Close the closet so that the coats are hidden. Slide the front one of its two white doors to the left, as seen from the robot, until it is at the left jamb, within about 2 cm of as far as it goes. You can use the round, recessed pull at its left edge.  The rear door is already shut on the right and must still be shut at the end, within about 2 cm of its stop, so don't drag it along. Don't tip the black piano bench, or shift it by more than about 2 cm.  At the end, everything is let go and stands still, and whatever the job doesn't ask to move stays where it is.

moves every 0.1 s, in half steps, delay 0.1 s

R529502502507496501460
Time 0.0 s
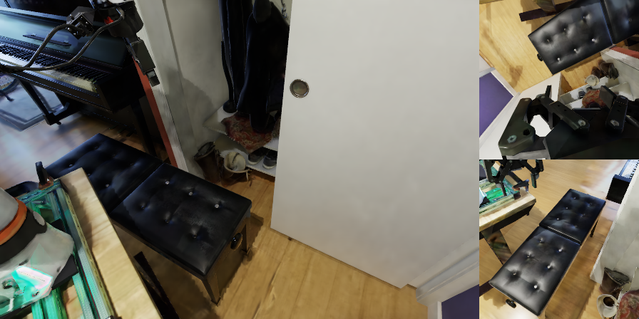C545 R447570392514599501451506587088e372465301

R560504502514494503460
R587506504521492504460
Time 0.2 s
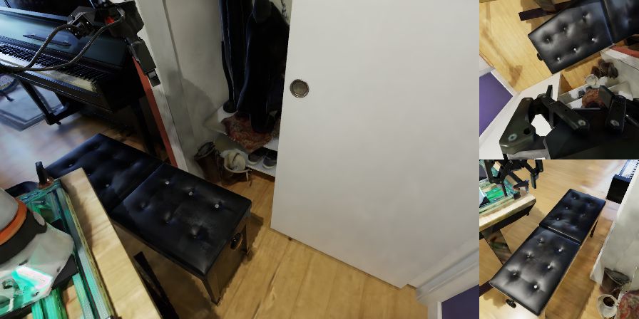C545 R450570392514599503450504586074e373465301

R597510503524490505460
R601512506525490507460
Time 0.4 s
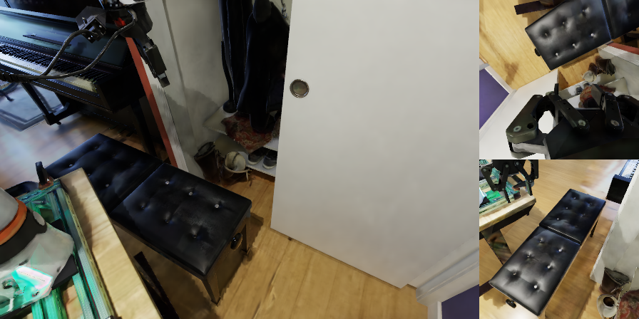C545 R457570392513599509448499586053e376464301

R599512511524488505460
R600510515526488504460
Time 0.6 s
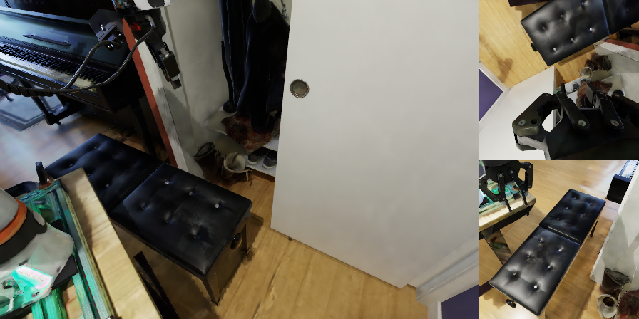C545 R464572391511598515446493584032e380464303

R603508521525488502467
R604506522527488501478
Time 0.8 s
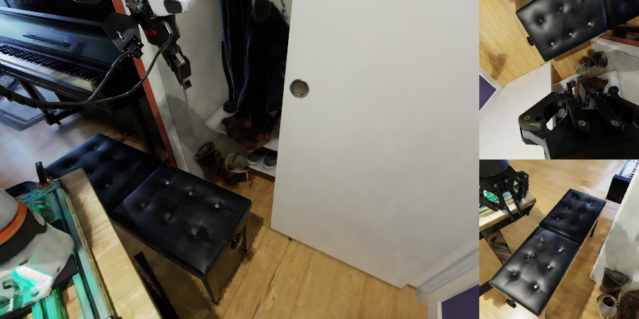C545 R472572391510597522444487582011e384463304

R603508525526488500488
R602508528526488500500
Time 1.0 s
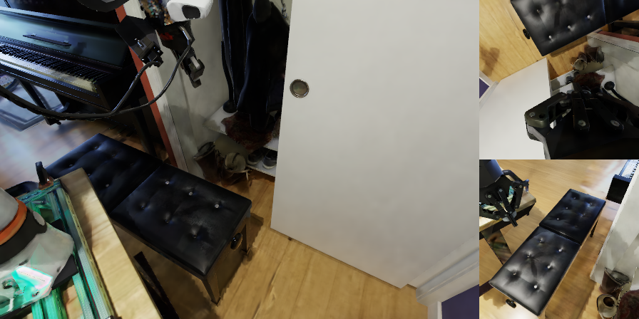C545 R479573392510595529442482580000e388463306

R602510530525490498500
R605510531524490494500
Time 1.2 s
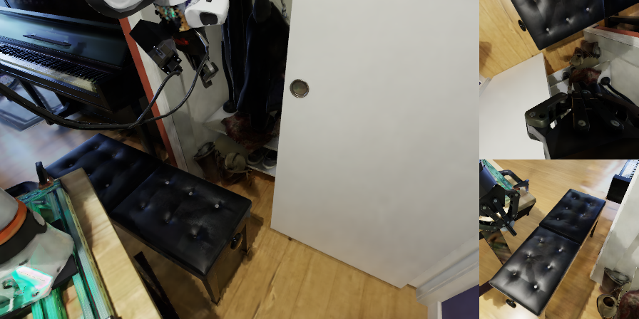C545 R486574393509593535441476577000e393463309

R608512532525490491500
R608512532524488490500
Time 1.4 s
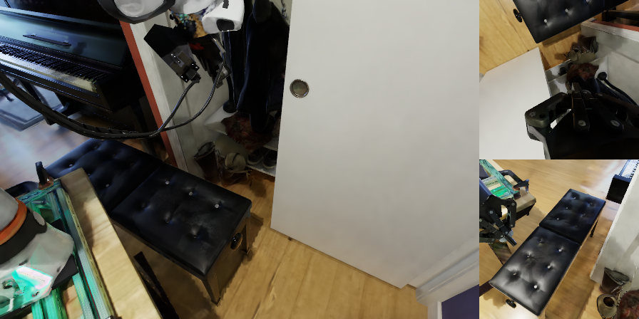C545 R493575394509591541439473574000e398464312

R610514533523488488500
R613514534521488484500
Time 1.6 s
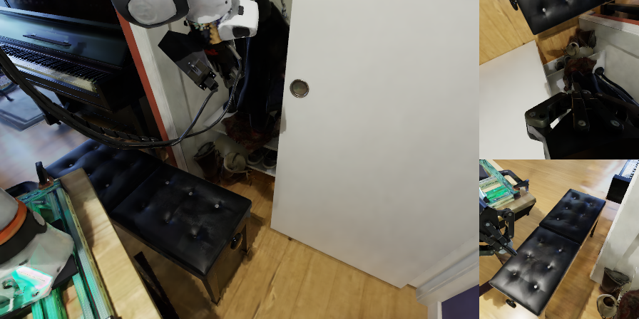C545 R499576395510588547437469571000e402465315

R613516534522490481500
R615518533521488478500
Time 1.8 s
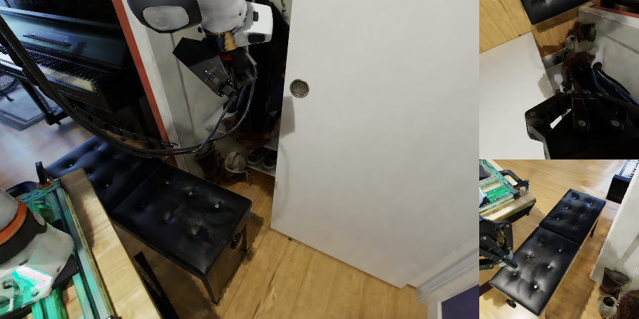C545 R506577397512584552434467567000e407466318

R616520530520488476500
R618520529519488474500
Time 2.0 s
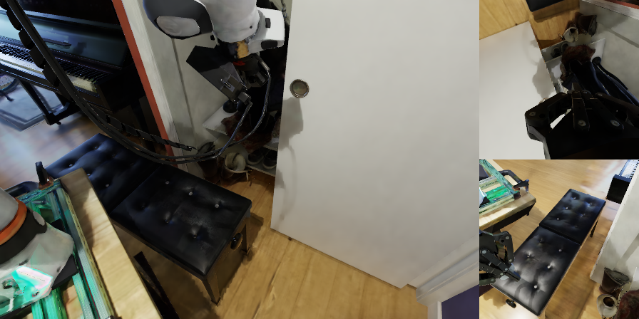C545 R513579399514581557430467563000e412468322

R618520531518488470500
R612520532515488469500
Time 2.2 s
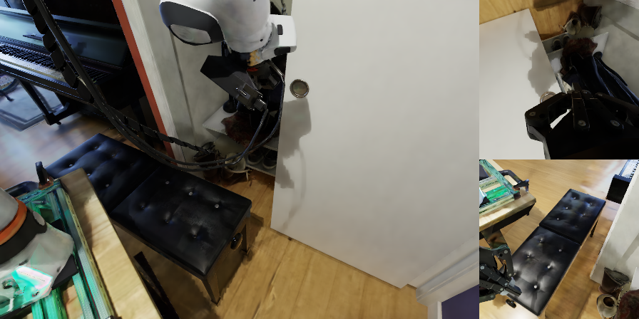C545 R521580400518577562426469560000e417471325

R599518533514488472500
R580514528512492477500
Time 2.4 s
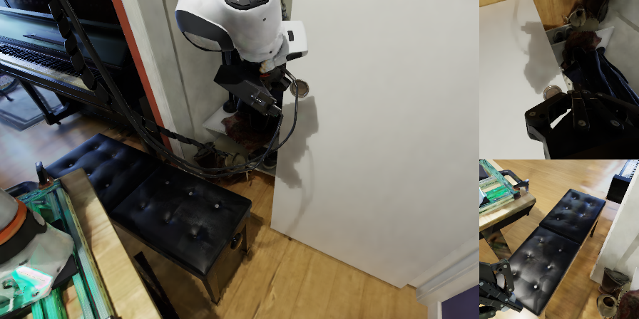C545 R527582402521573565423472557000e421473327

R568510527511492480500
R559506525509492481500
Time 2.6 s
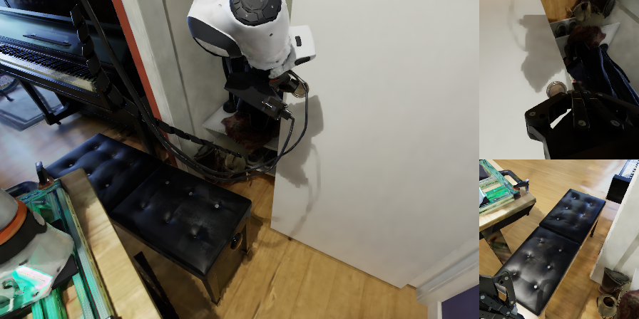C545 R532584403523571567421474555000e425476329

R552502523508492483500
R546500521506494484500
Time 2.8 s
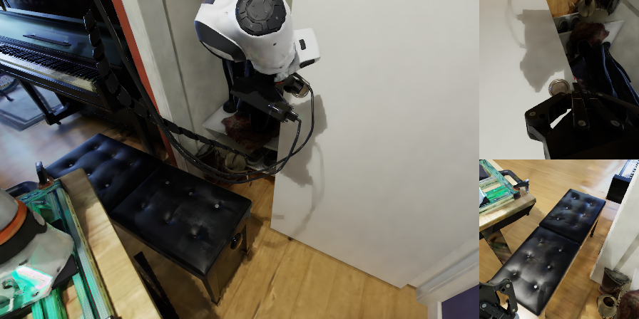C545 R535585404524569568419477553000e427477330

R541500519507494486500
R538500516508494488500
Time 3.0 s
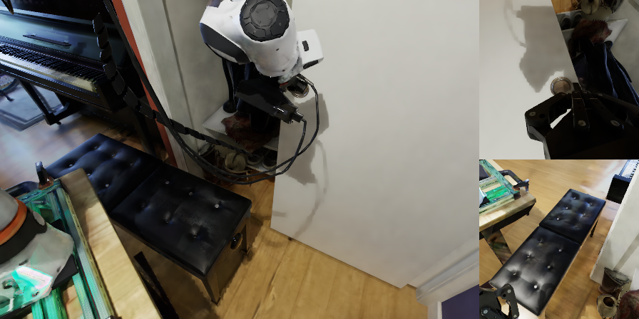C545 R537585405526568569417479552000e428478331

R534500513506494489500
R534498513507496491500
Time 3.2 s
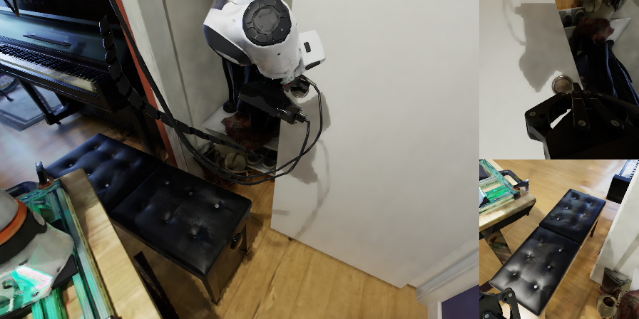C545 R539586405526567569416480551000e430479331

R532498514507496491500
R526496515508496492500
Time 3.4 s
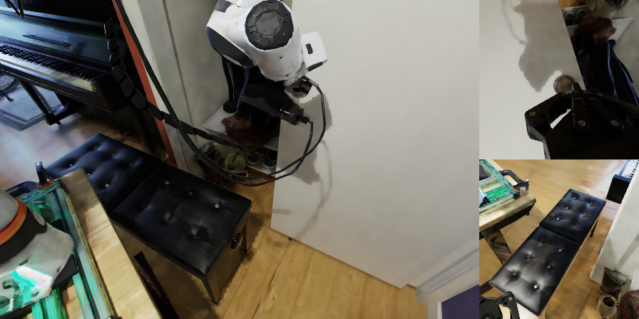C545 R540586406527566570416481551000e431480332

R520494511507496495500
R516492511505496496500
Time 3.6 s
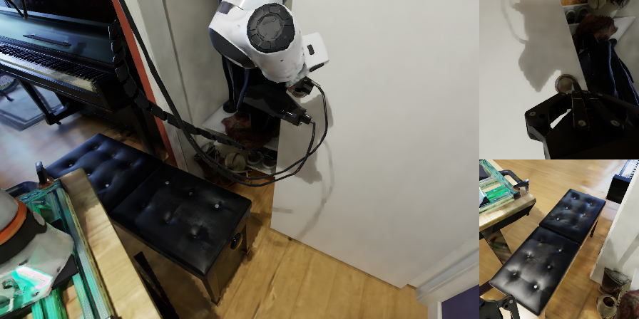C545 R541587406528566570415482550000e431481332

R513490510505498496500
R510490509505498496500
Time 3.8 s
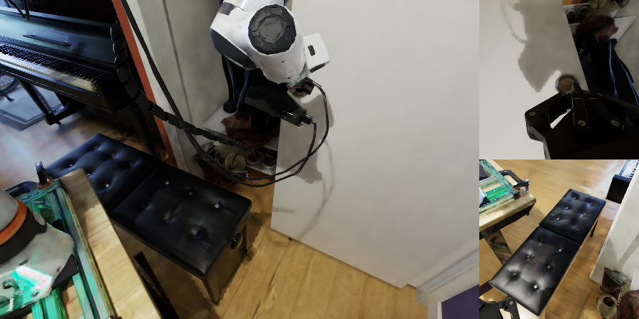C545 R541587406528565570415482550000e432481332

R510492509506498498500
R509494505
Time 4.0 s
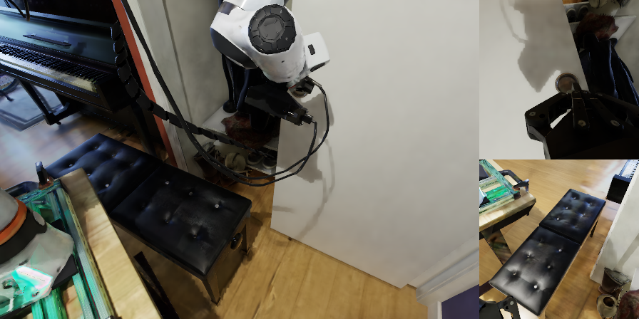C545 R542586407528565571415482550000e432481332

R508496503
R505498502
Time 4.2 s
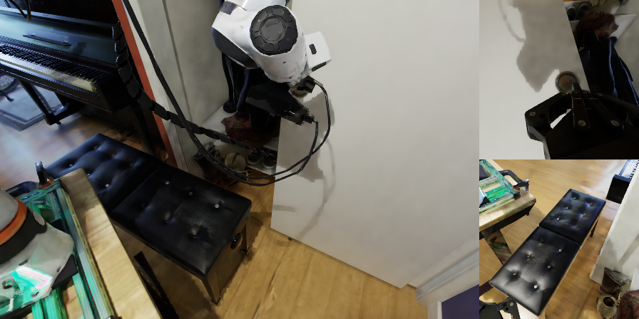C545 R542586407528564572415482549000e432481332

R501500502
hold
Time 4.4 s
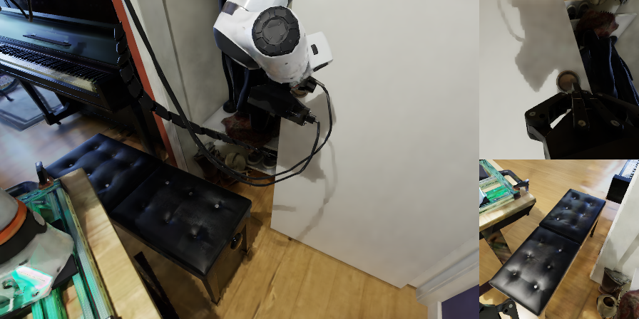C545 R543586407528563572415482549000e433481332

hold
hold
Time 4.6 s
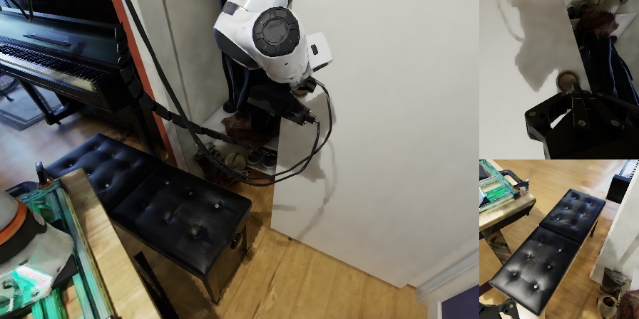C545 R543586407528563572415482549000e433482332

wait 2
R505516515
R510532533
R517544545
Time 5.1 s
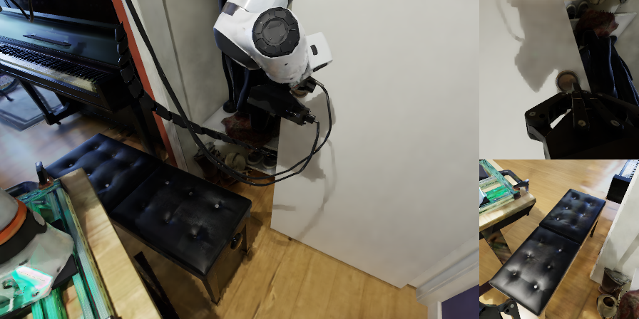C545 R543586409527563573415481548000e433483333

R522552551
R526546545
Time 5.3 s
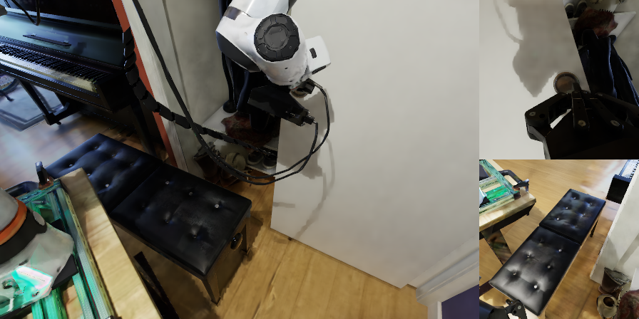C545 R543590413526563573414480547000e436485334

R527538541
R523526533496504495500
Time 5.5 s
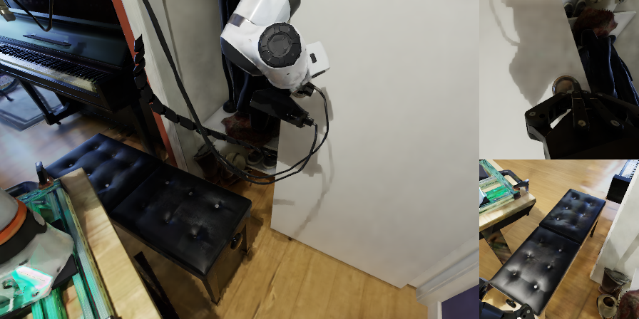C545 R544593416525562574414479547000e438488336

R520516526496504495500
R516510521494504496500
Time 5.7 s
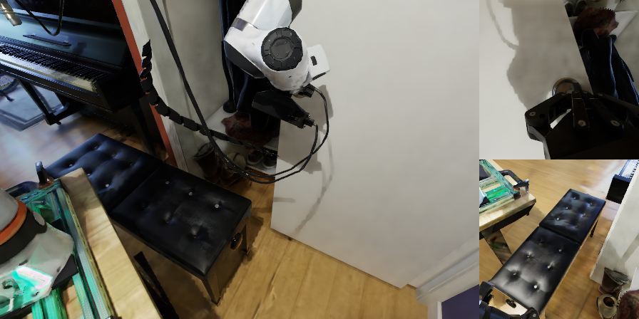C545 R545595418525562574414480547000e439489337

R512504519494504496500
R507502517495504498500
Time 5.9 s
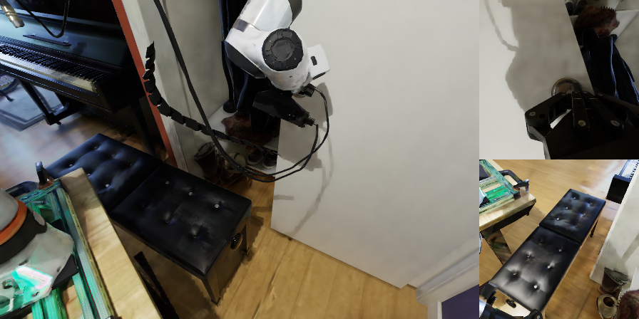C545 R546595419526562574414480546000e439490338

R504504514495506498500
R499504513495506498500
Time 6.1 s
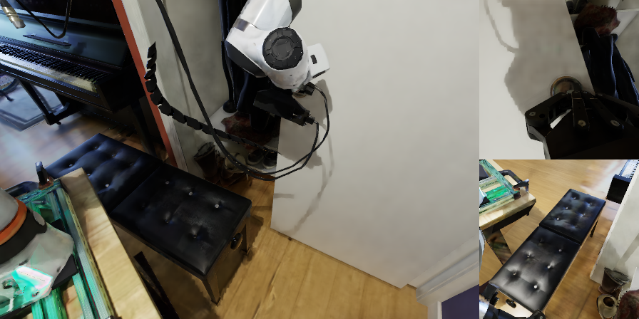C545 R546595420526562574414481546000e440491338

R496502515496506500500
R491500519496504500500
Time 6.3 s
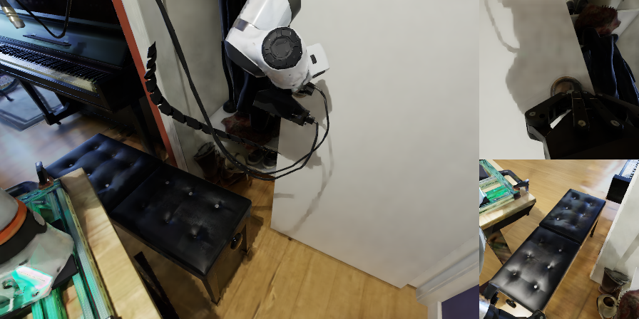C545 R546595420526562574414481547000e439491339

R485498522
R479498527
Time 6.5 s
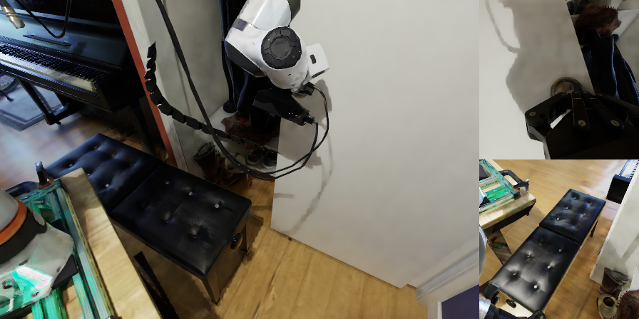C545 R546595420526562573414481547000e439491339

R474496531
R469494535
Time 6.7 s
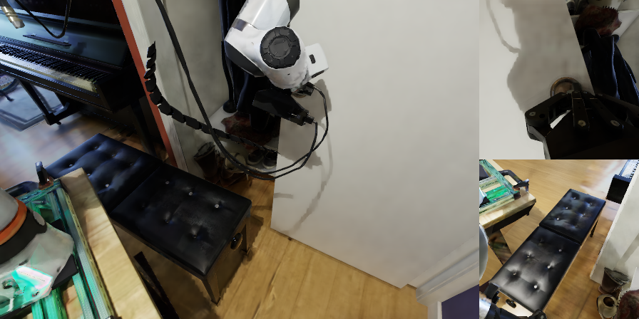C545 R545595420527563573414482547000e439491339

R465490539
R455490546
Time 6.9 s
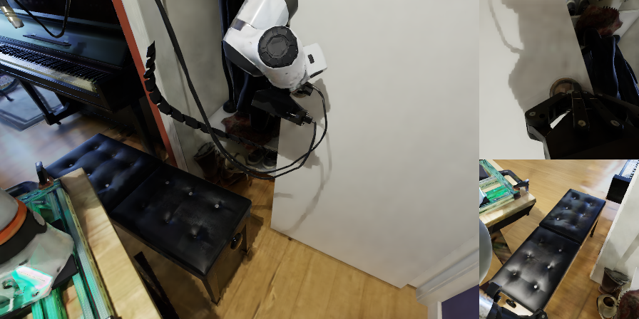C545 R545595420528563572414482548000e439490339

R443488555
R429488563
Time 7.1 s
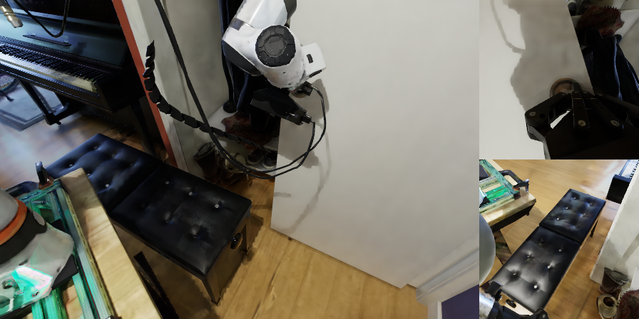C545 R545595421529564572415483550000e439490339

R416488572
R402488580
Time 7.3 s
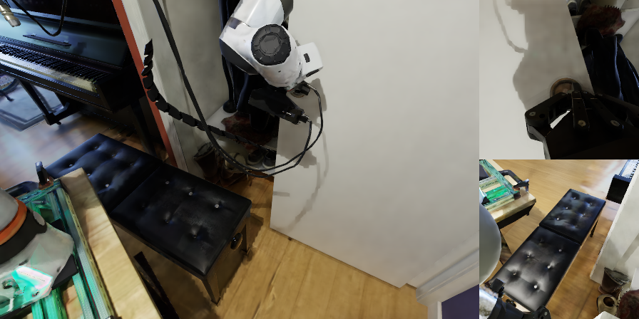C545 R543595422530564571416483551000e438490340

R391488585501494502500
R381488591501494502500
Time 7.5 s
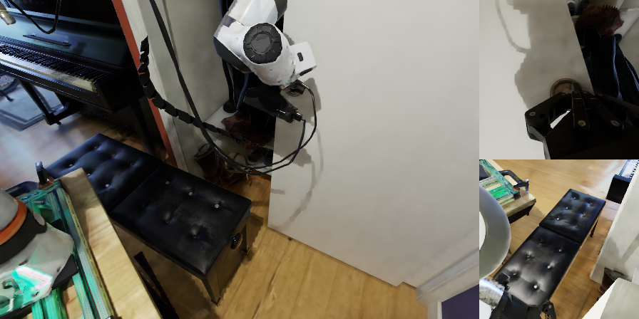C545 R539595424530564571416483551000e436488340

R375488594502492504500
R370488598502492504500
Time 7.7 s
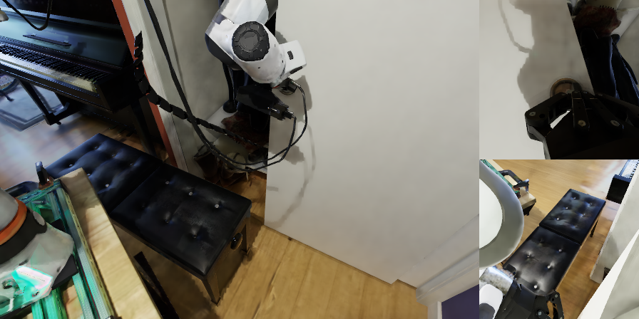C545 R533595427530564571416483552000e434487341

R368488599502492504500
R391488585503492501500
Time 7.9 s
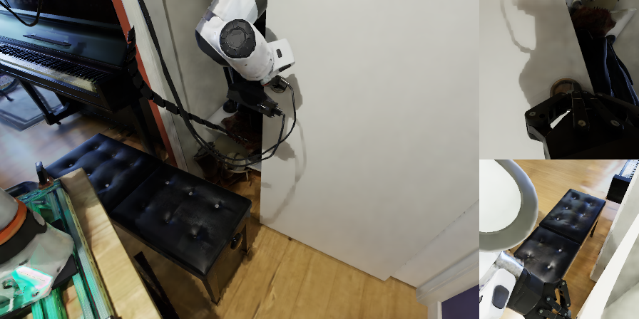C545 R526595431530564571416482552000e431486341

R393488586503492501500
R395488585503494501500
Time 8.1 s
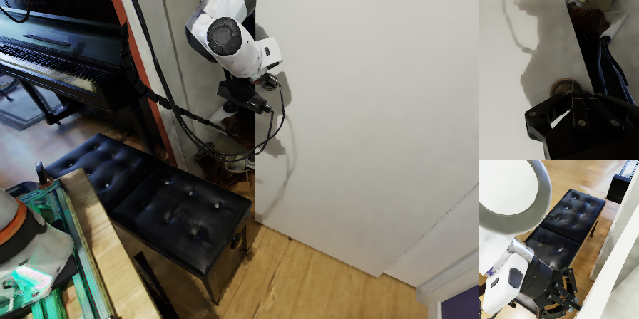C545 R520595435529564571416481551000e429485342

R406486580
R403486584
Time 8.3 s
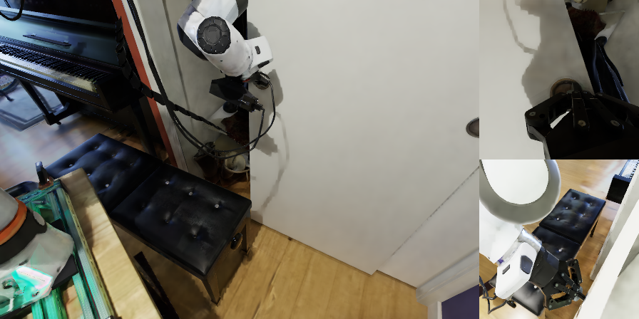C545 R514595438529564571416481551000e427484343

R398486586502494499500
R402486586502494499500
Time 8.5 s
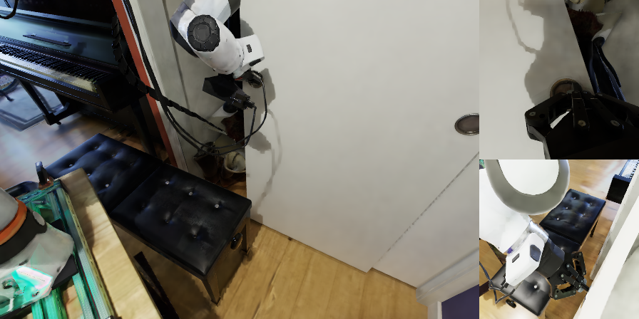C545 R510595441529565570416481552000e425483344

R398486590503492501500
R392486593503492501500
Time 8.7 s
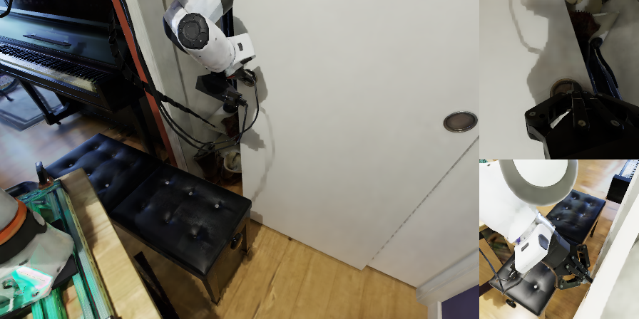C545 R504595444529565570417482552000e423483345

R399486590504492500500
R397486593504492500500
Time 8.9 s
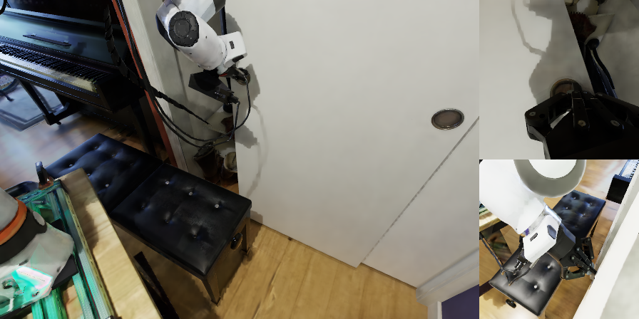C545 R498595447529565570417481552000e422483346

R397486595504492500500
R407486591504494498500
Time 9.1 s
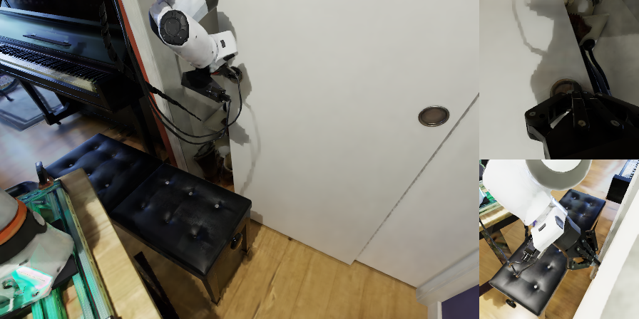C545 R492595451528565570416480551000e419482348

R408486590504494498500
R408486590504494498500
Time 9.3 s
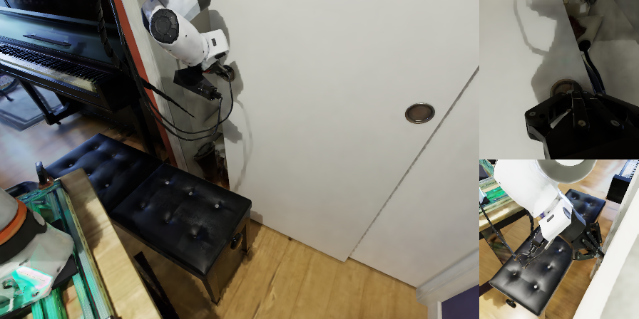C545 R485595455527565571416480551000e417482349

R419486585504494498500
R418486586
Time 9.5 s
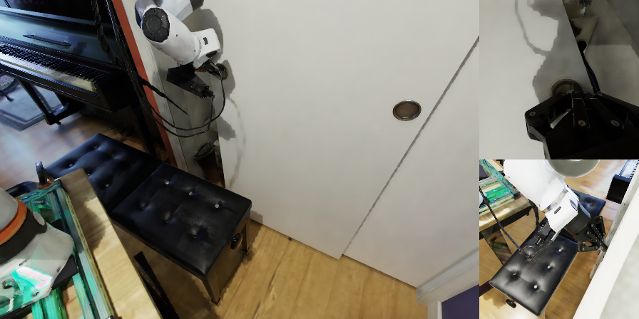C545 R479595459526565571416479550000e415483351

R418486586
R424486581
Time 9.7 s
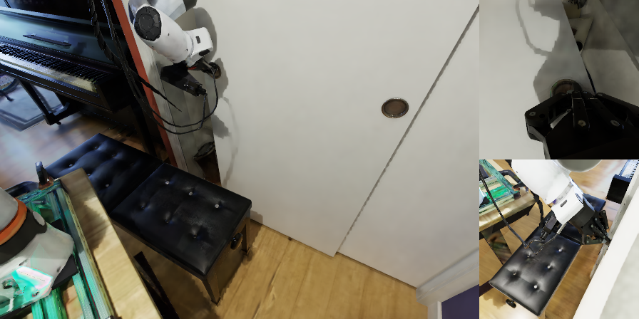C545 R473595462526566571416479550000e412483353

R420486583
R418486586
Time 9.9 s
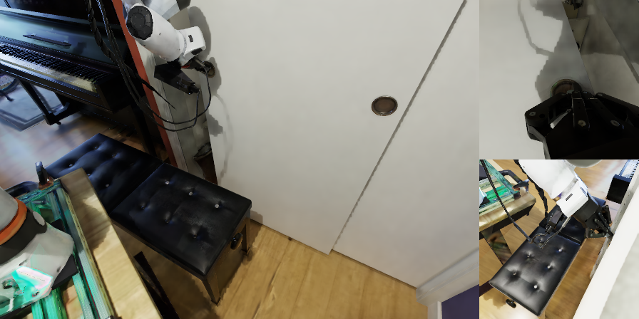C545 R467595465526566571416479550000e409483355

R422486582
R419486583
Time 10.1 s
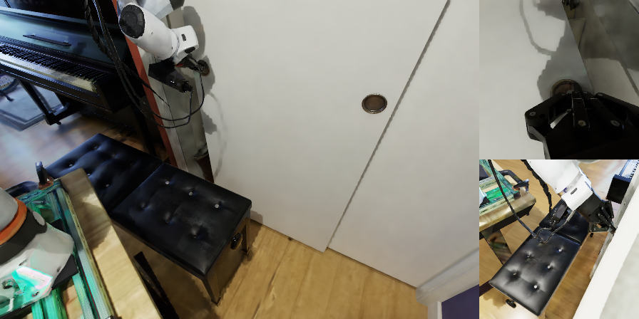C545 R462595468526566571416479550000e406484357

R416486587
R422486582
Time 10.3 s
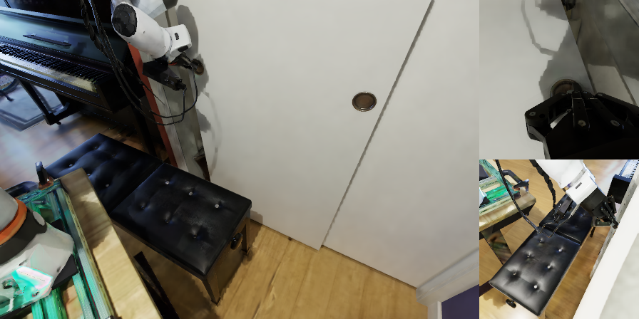C545 R456595472526566571416479550000e402485359

R419486583e426532545
R417486584e421536545
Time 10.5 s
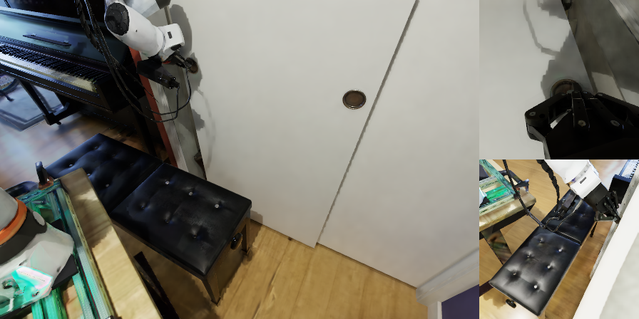C545 R450595475525566571415479549000e398486361

R422486582
R419486583504500498500
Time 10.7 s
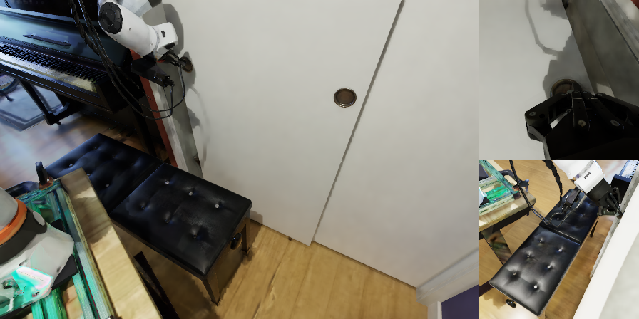C545 R445595478525566571415480549000e393487363

R415486585
R424486581
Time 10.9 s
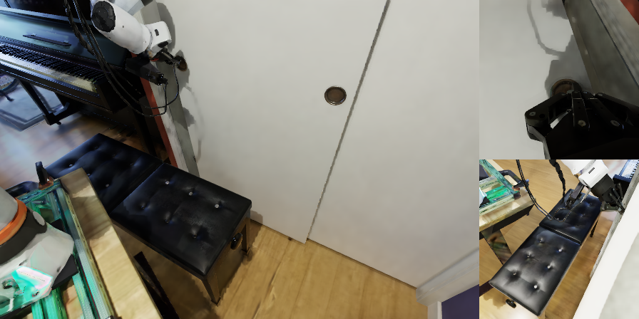C545 R439595482525566571415480549000e389489365

R430488574e434542533
R440490568e437540530
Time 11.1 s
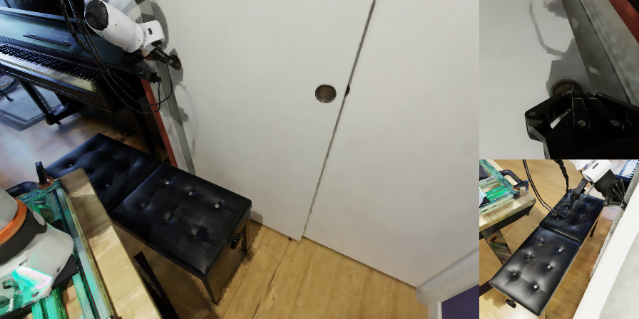C545 R433595485524566571415479549000e386491366

R451490558
R461492552
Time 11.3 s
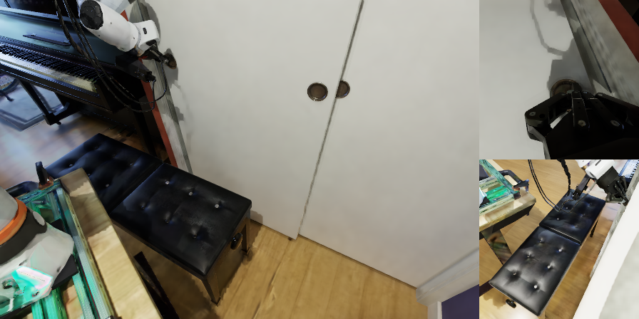C545 R428595488524566571415478549000e382492367

R472492545
R482492538
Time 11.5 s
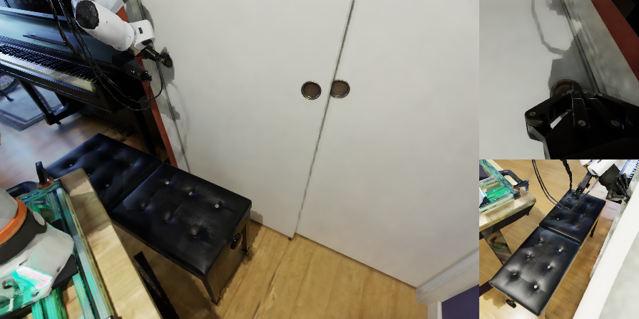C545 R426595489525566571416479549000e380493368

R478492540
R476492541506498498500
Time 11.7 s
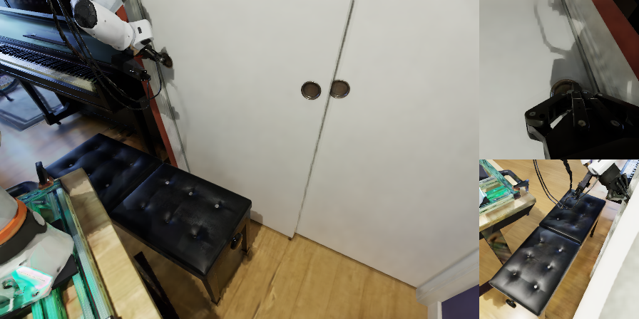C545 R426596489526566570416480550000e379494368

R478494536506496498500
R480494528506496499500
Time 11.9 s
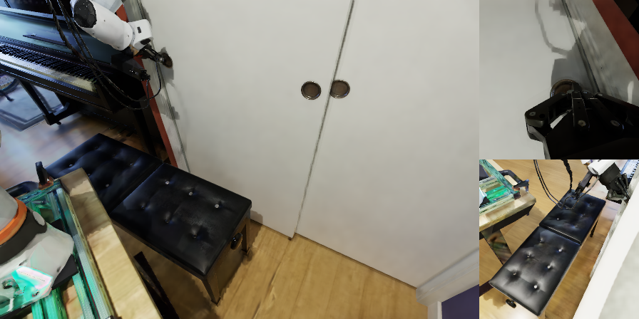C545 R426596489526566570416480550000e379494369

R480496524506496499500e462514503
R481498521506496499500e460514504
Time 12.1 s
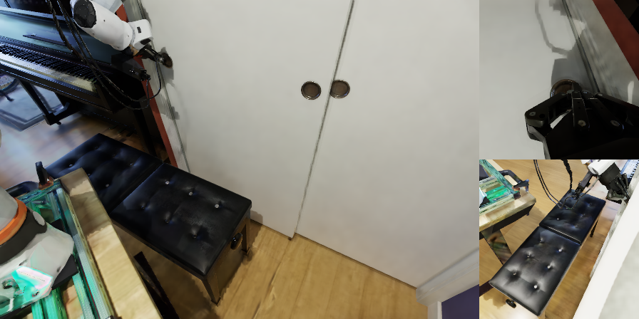C545 R426596489526566570416480551000e378494369

R482498523506496499500
R481498521504494500500
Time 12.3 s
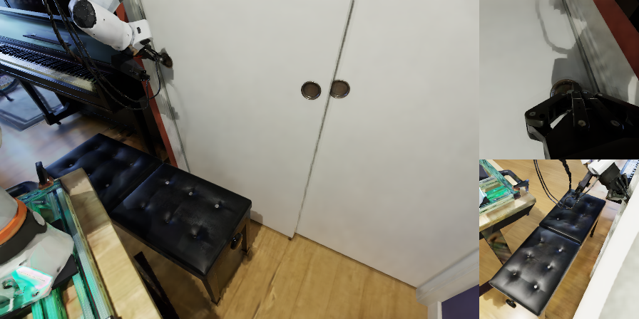C545 R426596489527566570416480551000e376495369

R482496523504494500500
R482494523504494500500
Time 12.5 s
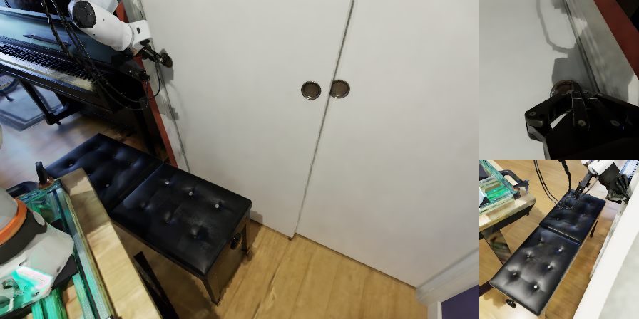C545 R426596489527566570416480551000e376495369

R480494524504494500500
R479494522504494500500
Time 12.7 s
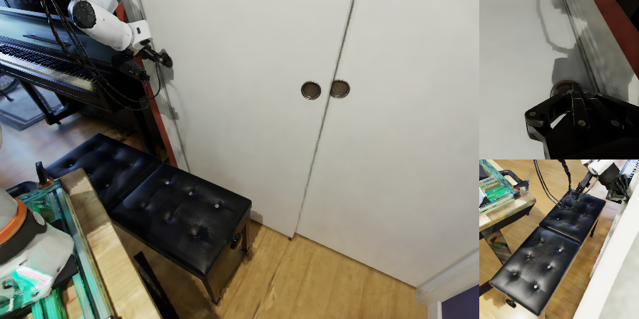C545 R426596489527566570416480551000e376495369

R482494523504494500500
R482494523504494500500
R482494523504494500500
R482494523504494500500
R481494521504494500500
R481494521504494500500
R482494523504494500500
R482484495504494500500
R483476466504494500500
R484468444505496502500
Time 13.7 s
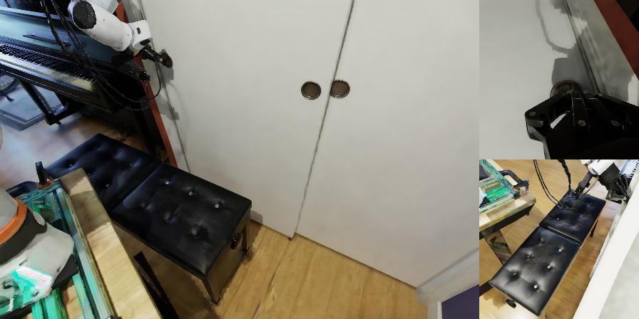C545 R426596489527565571415481549000e374495368

R477436412503498503540
R472406386502500504540
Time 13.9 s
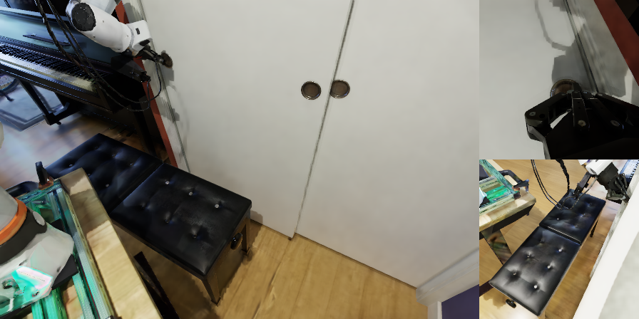C545 R426594486527564572415481549003e371492365

R472372386500498504540
R475398408499498507540
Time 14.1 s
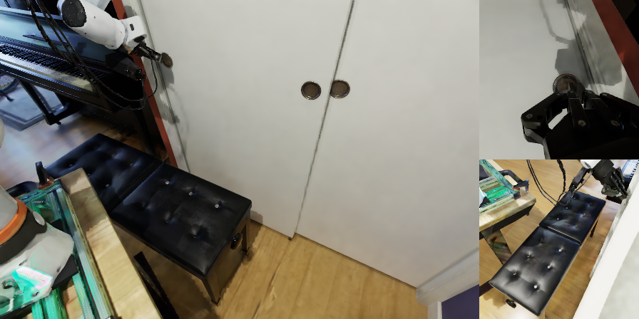C545 R424586481528563573415481548022e370487359

R480390413497498508540e540408391
R489426430496500506540e532436418
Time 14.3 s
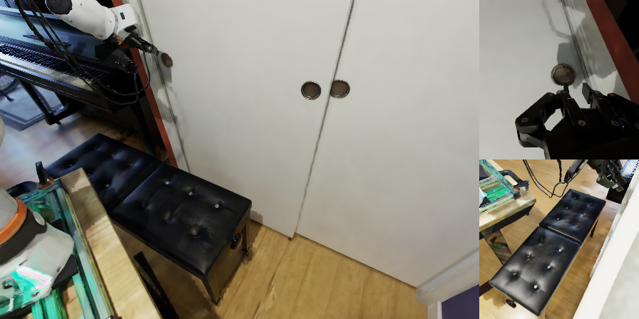C545 R423578477526562574415479548042e371481353

R490454443495500504540
R489484455495500504536
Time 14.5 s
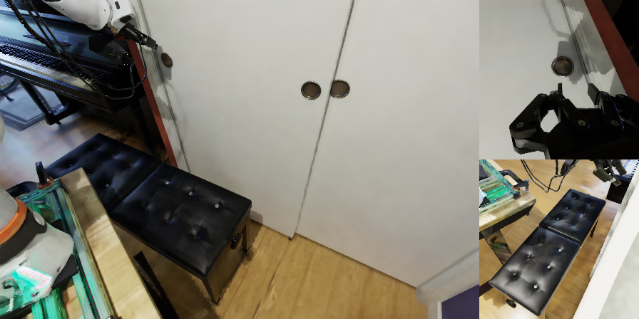C545 R422572475525562574415478547062e373478349

R497498462494500501526
R501502467494502501516
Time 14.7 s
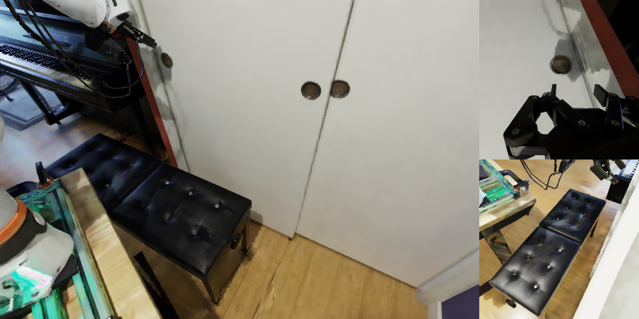C545 R422572474525562574415478547081e373477348

R501498471494502501506
R499494477
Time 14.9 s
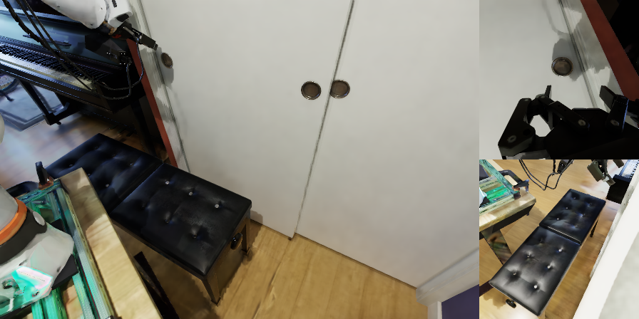C545 R422573472525563573415479548088e373476347

R497492484
R498494490
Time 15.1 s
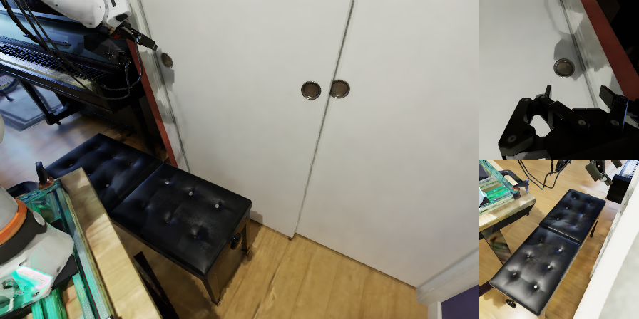C545 R422572471526564572415479548088e374476346

R498496494
hold
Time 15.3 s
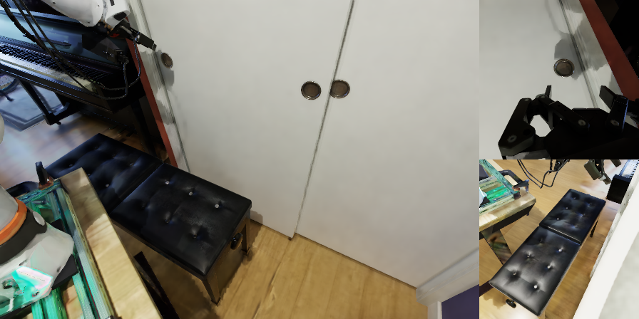C545 R422572470525564572415479548088e374475345

hold
R501502502
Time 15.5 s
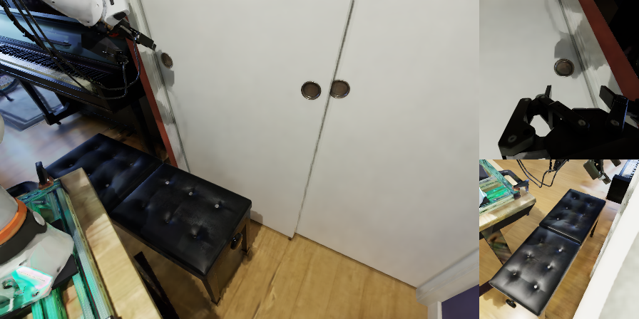C545 R422571470525564572415478549088e375475345

R502504504
R502502504
R502502504
R502504504
R502502504
R502502504
R503502503
R503502503
R503502503
R503502503
R503502503
R503502503
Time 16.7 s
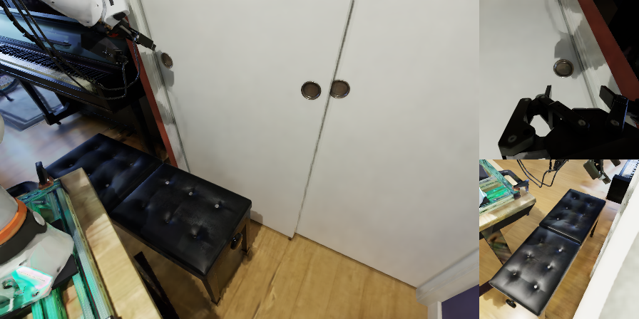C545 R421572470525565572415479548088e375475345

R503500503
R502498504
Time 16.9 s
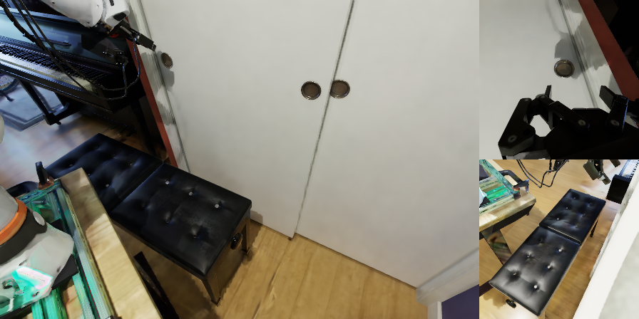C545 R422572470525565572415479549088e374475345

R502498504
hold
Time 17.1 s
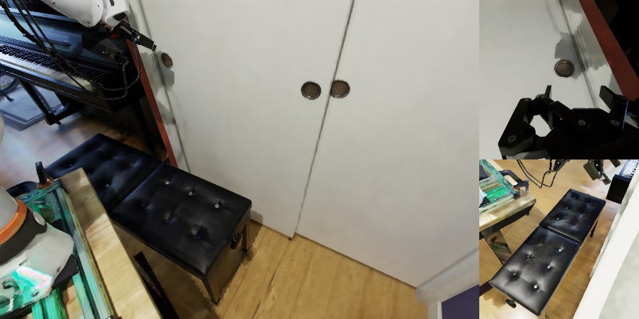C545 R422572470525564572415479549088e374475345

hold
hold
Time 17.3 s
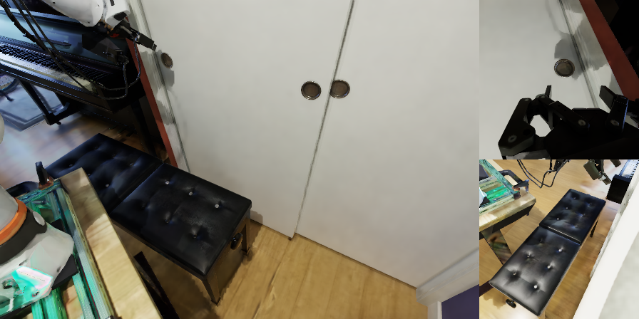C545 R422572470525564572415479549088e374475346

hold
hold
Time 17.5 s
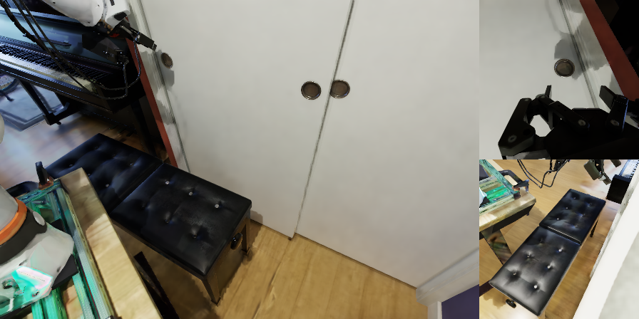C545 R422572470525564572415479549088e374475346

done
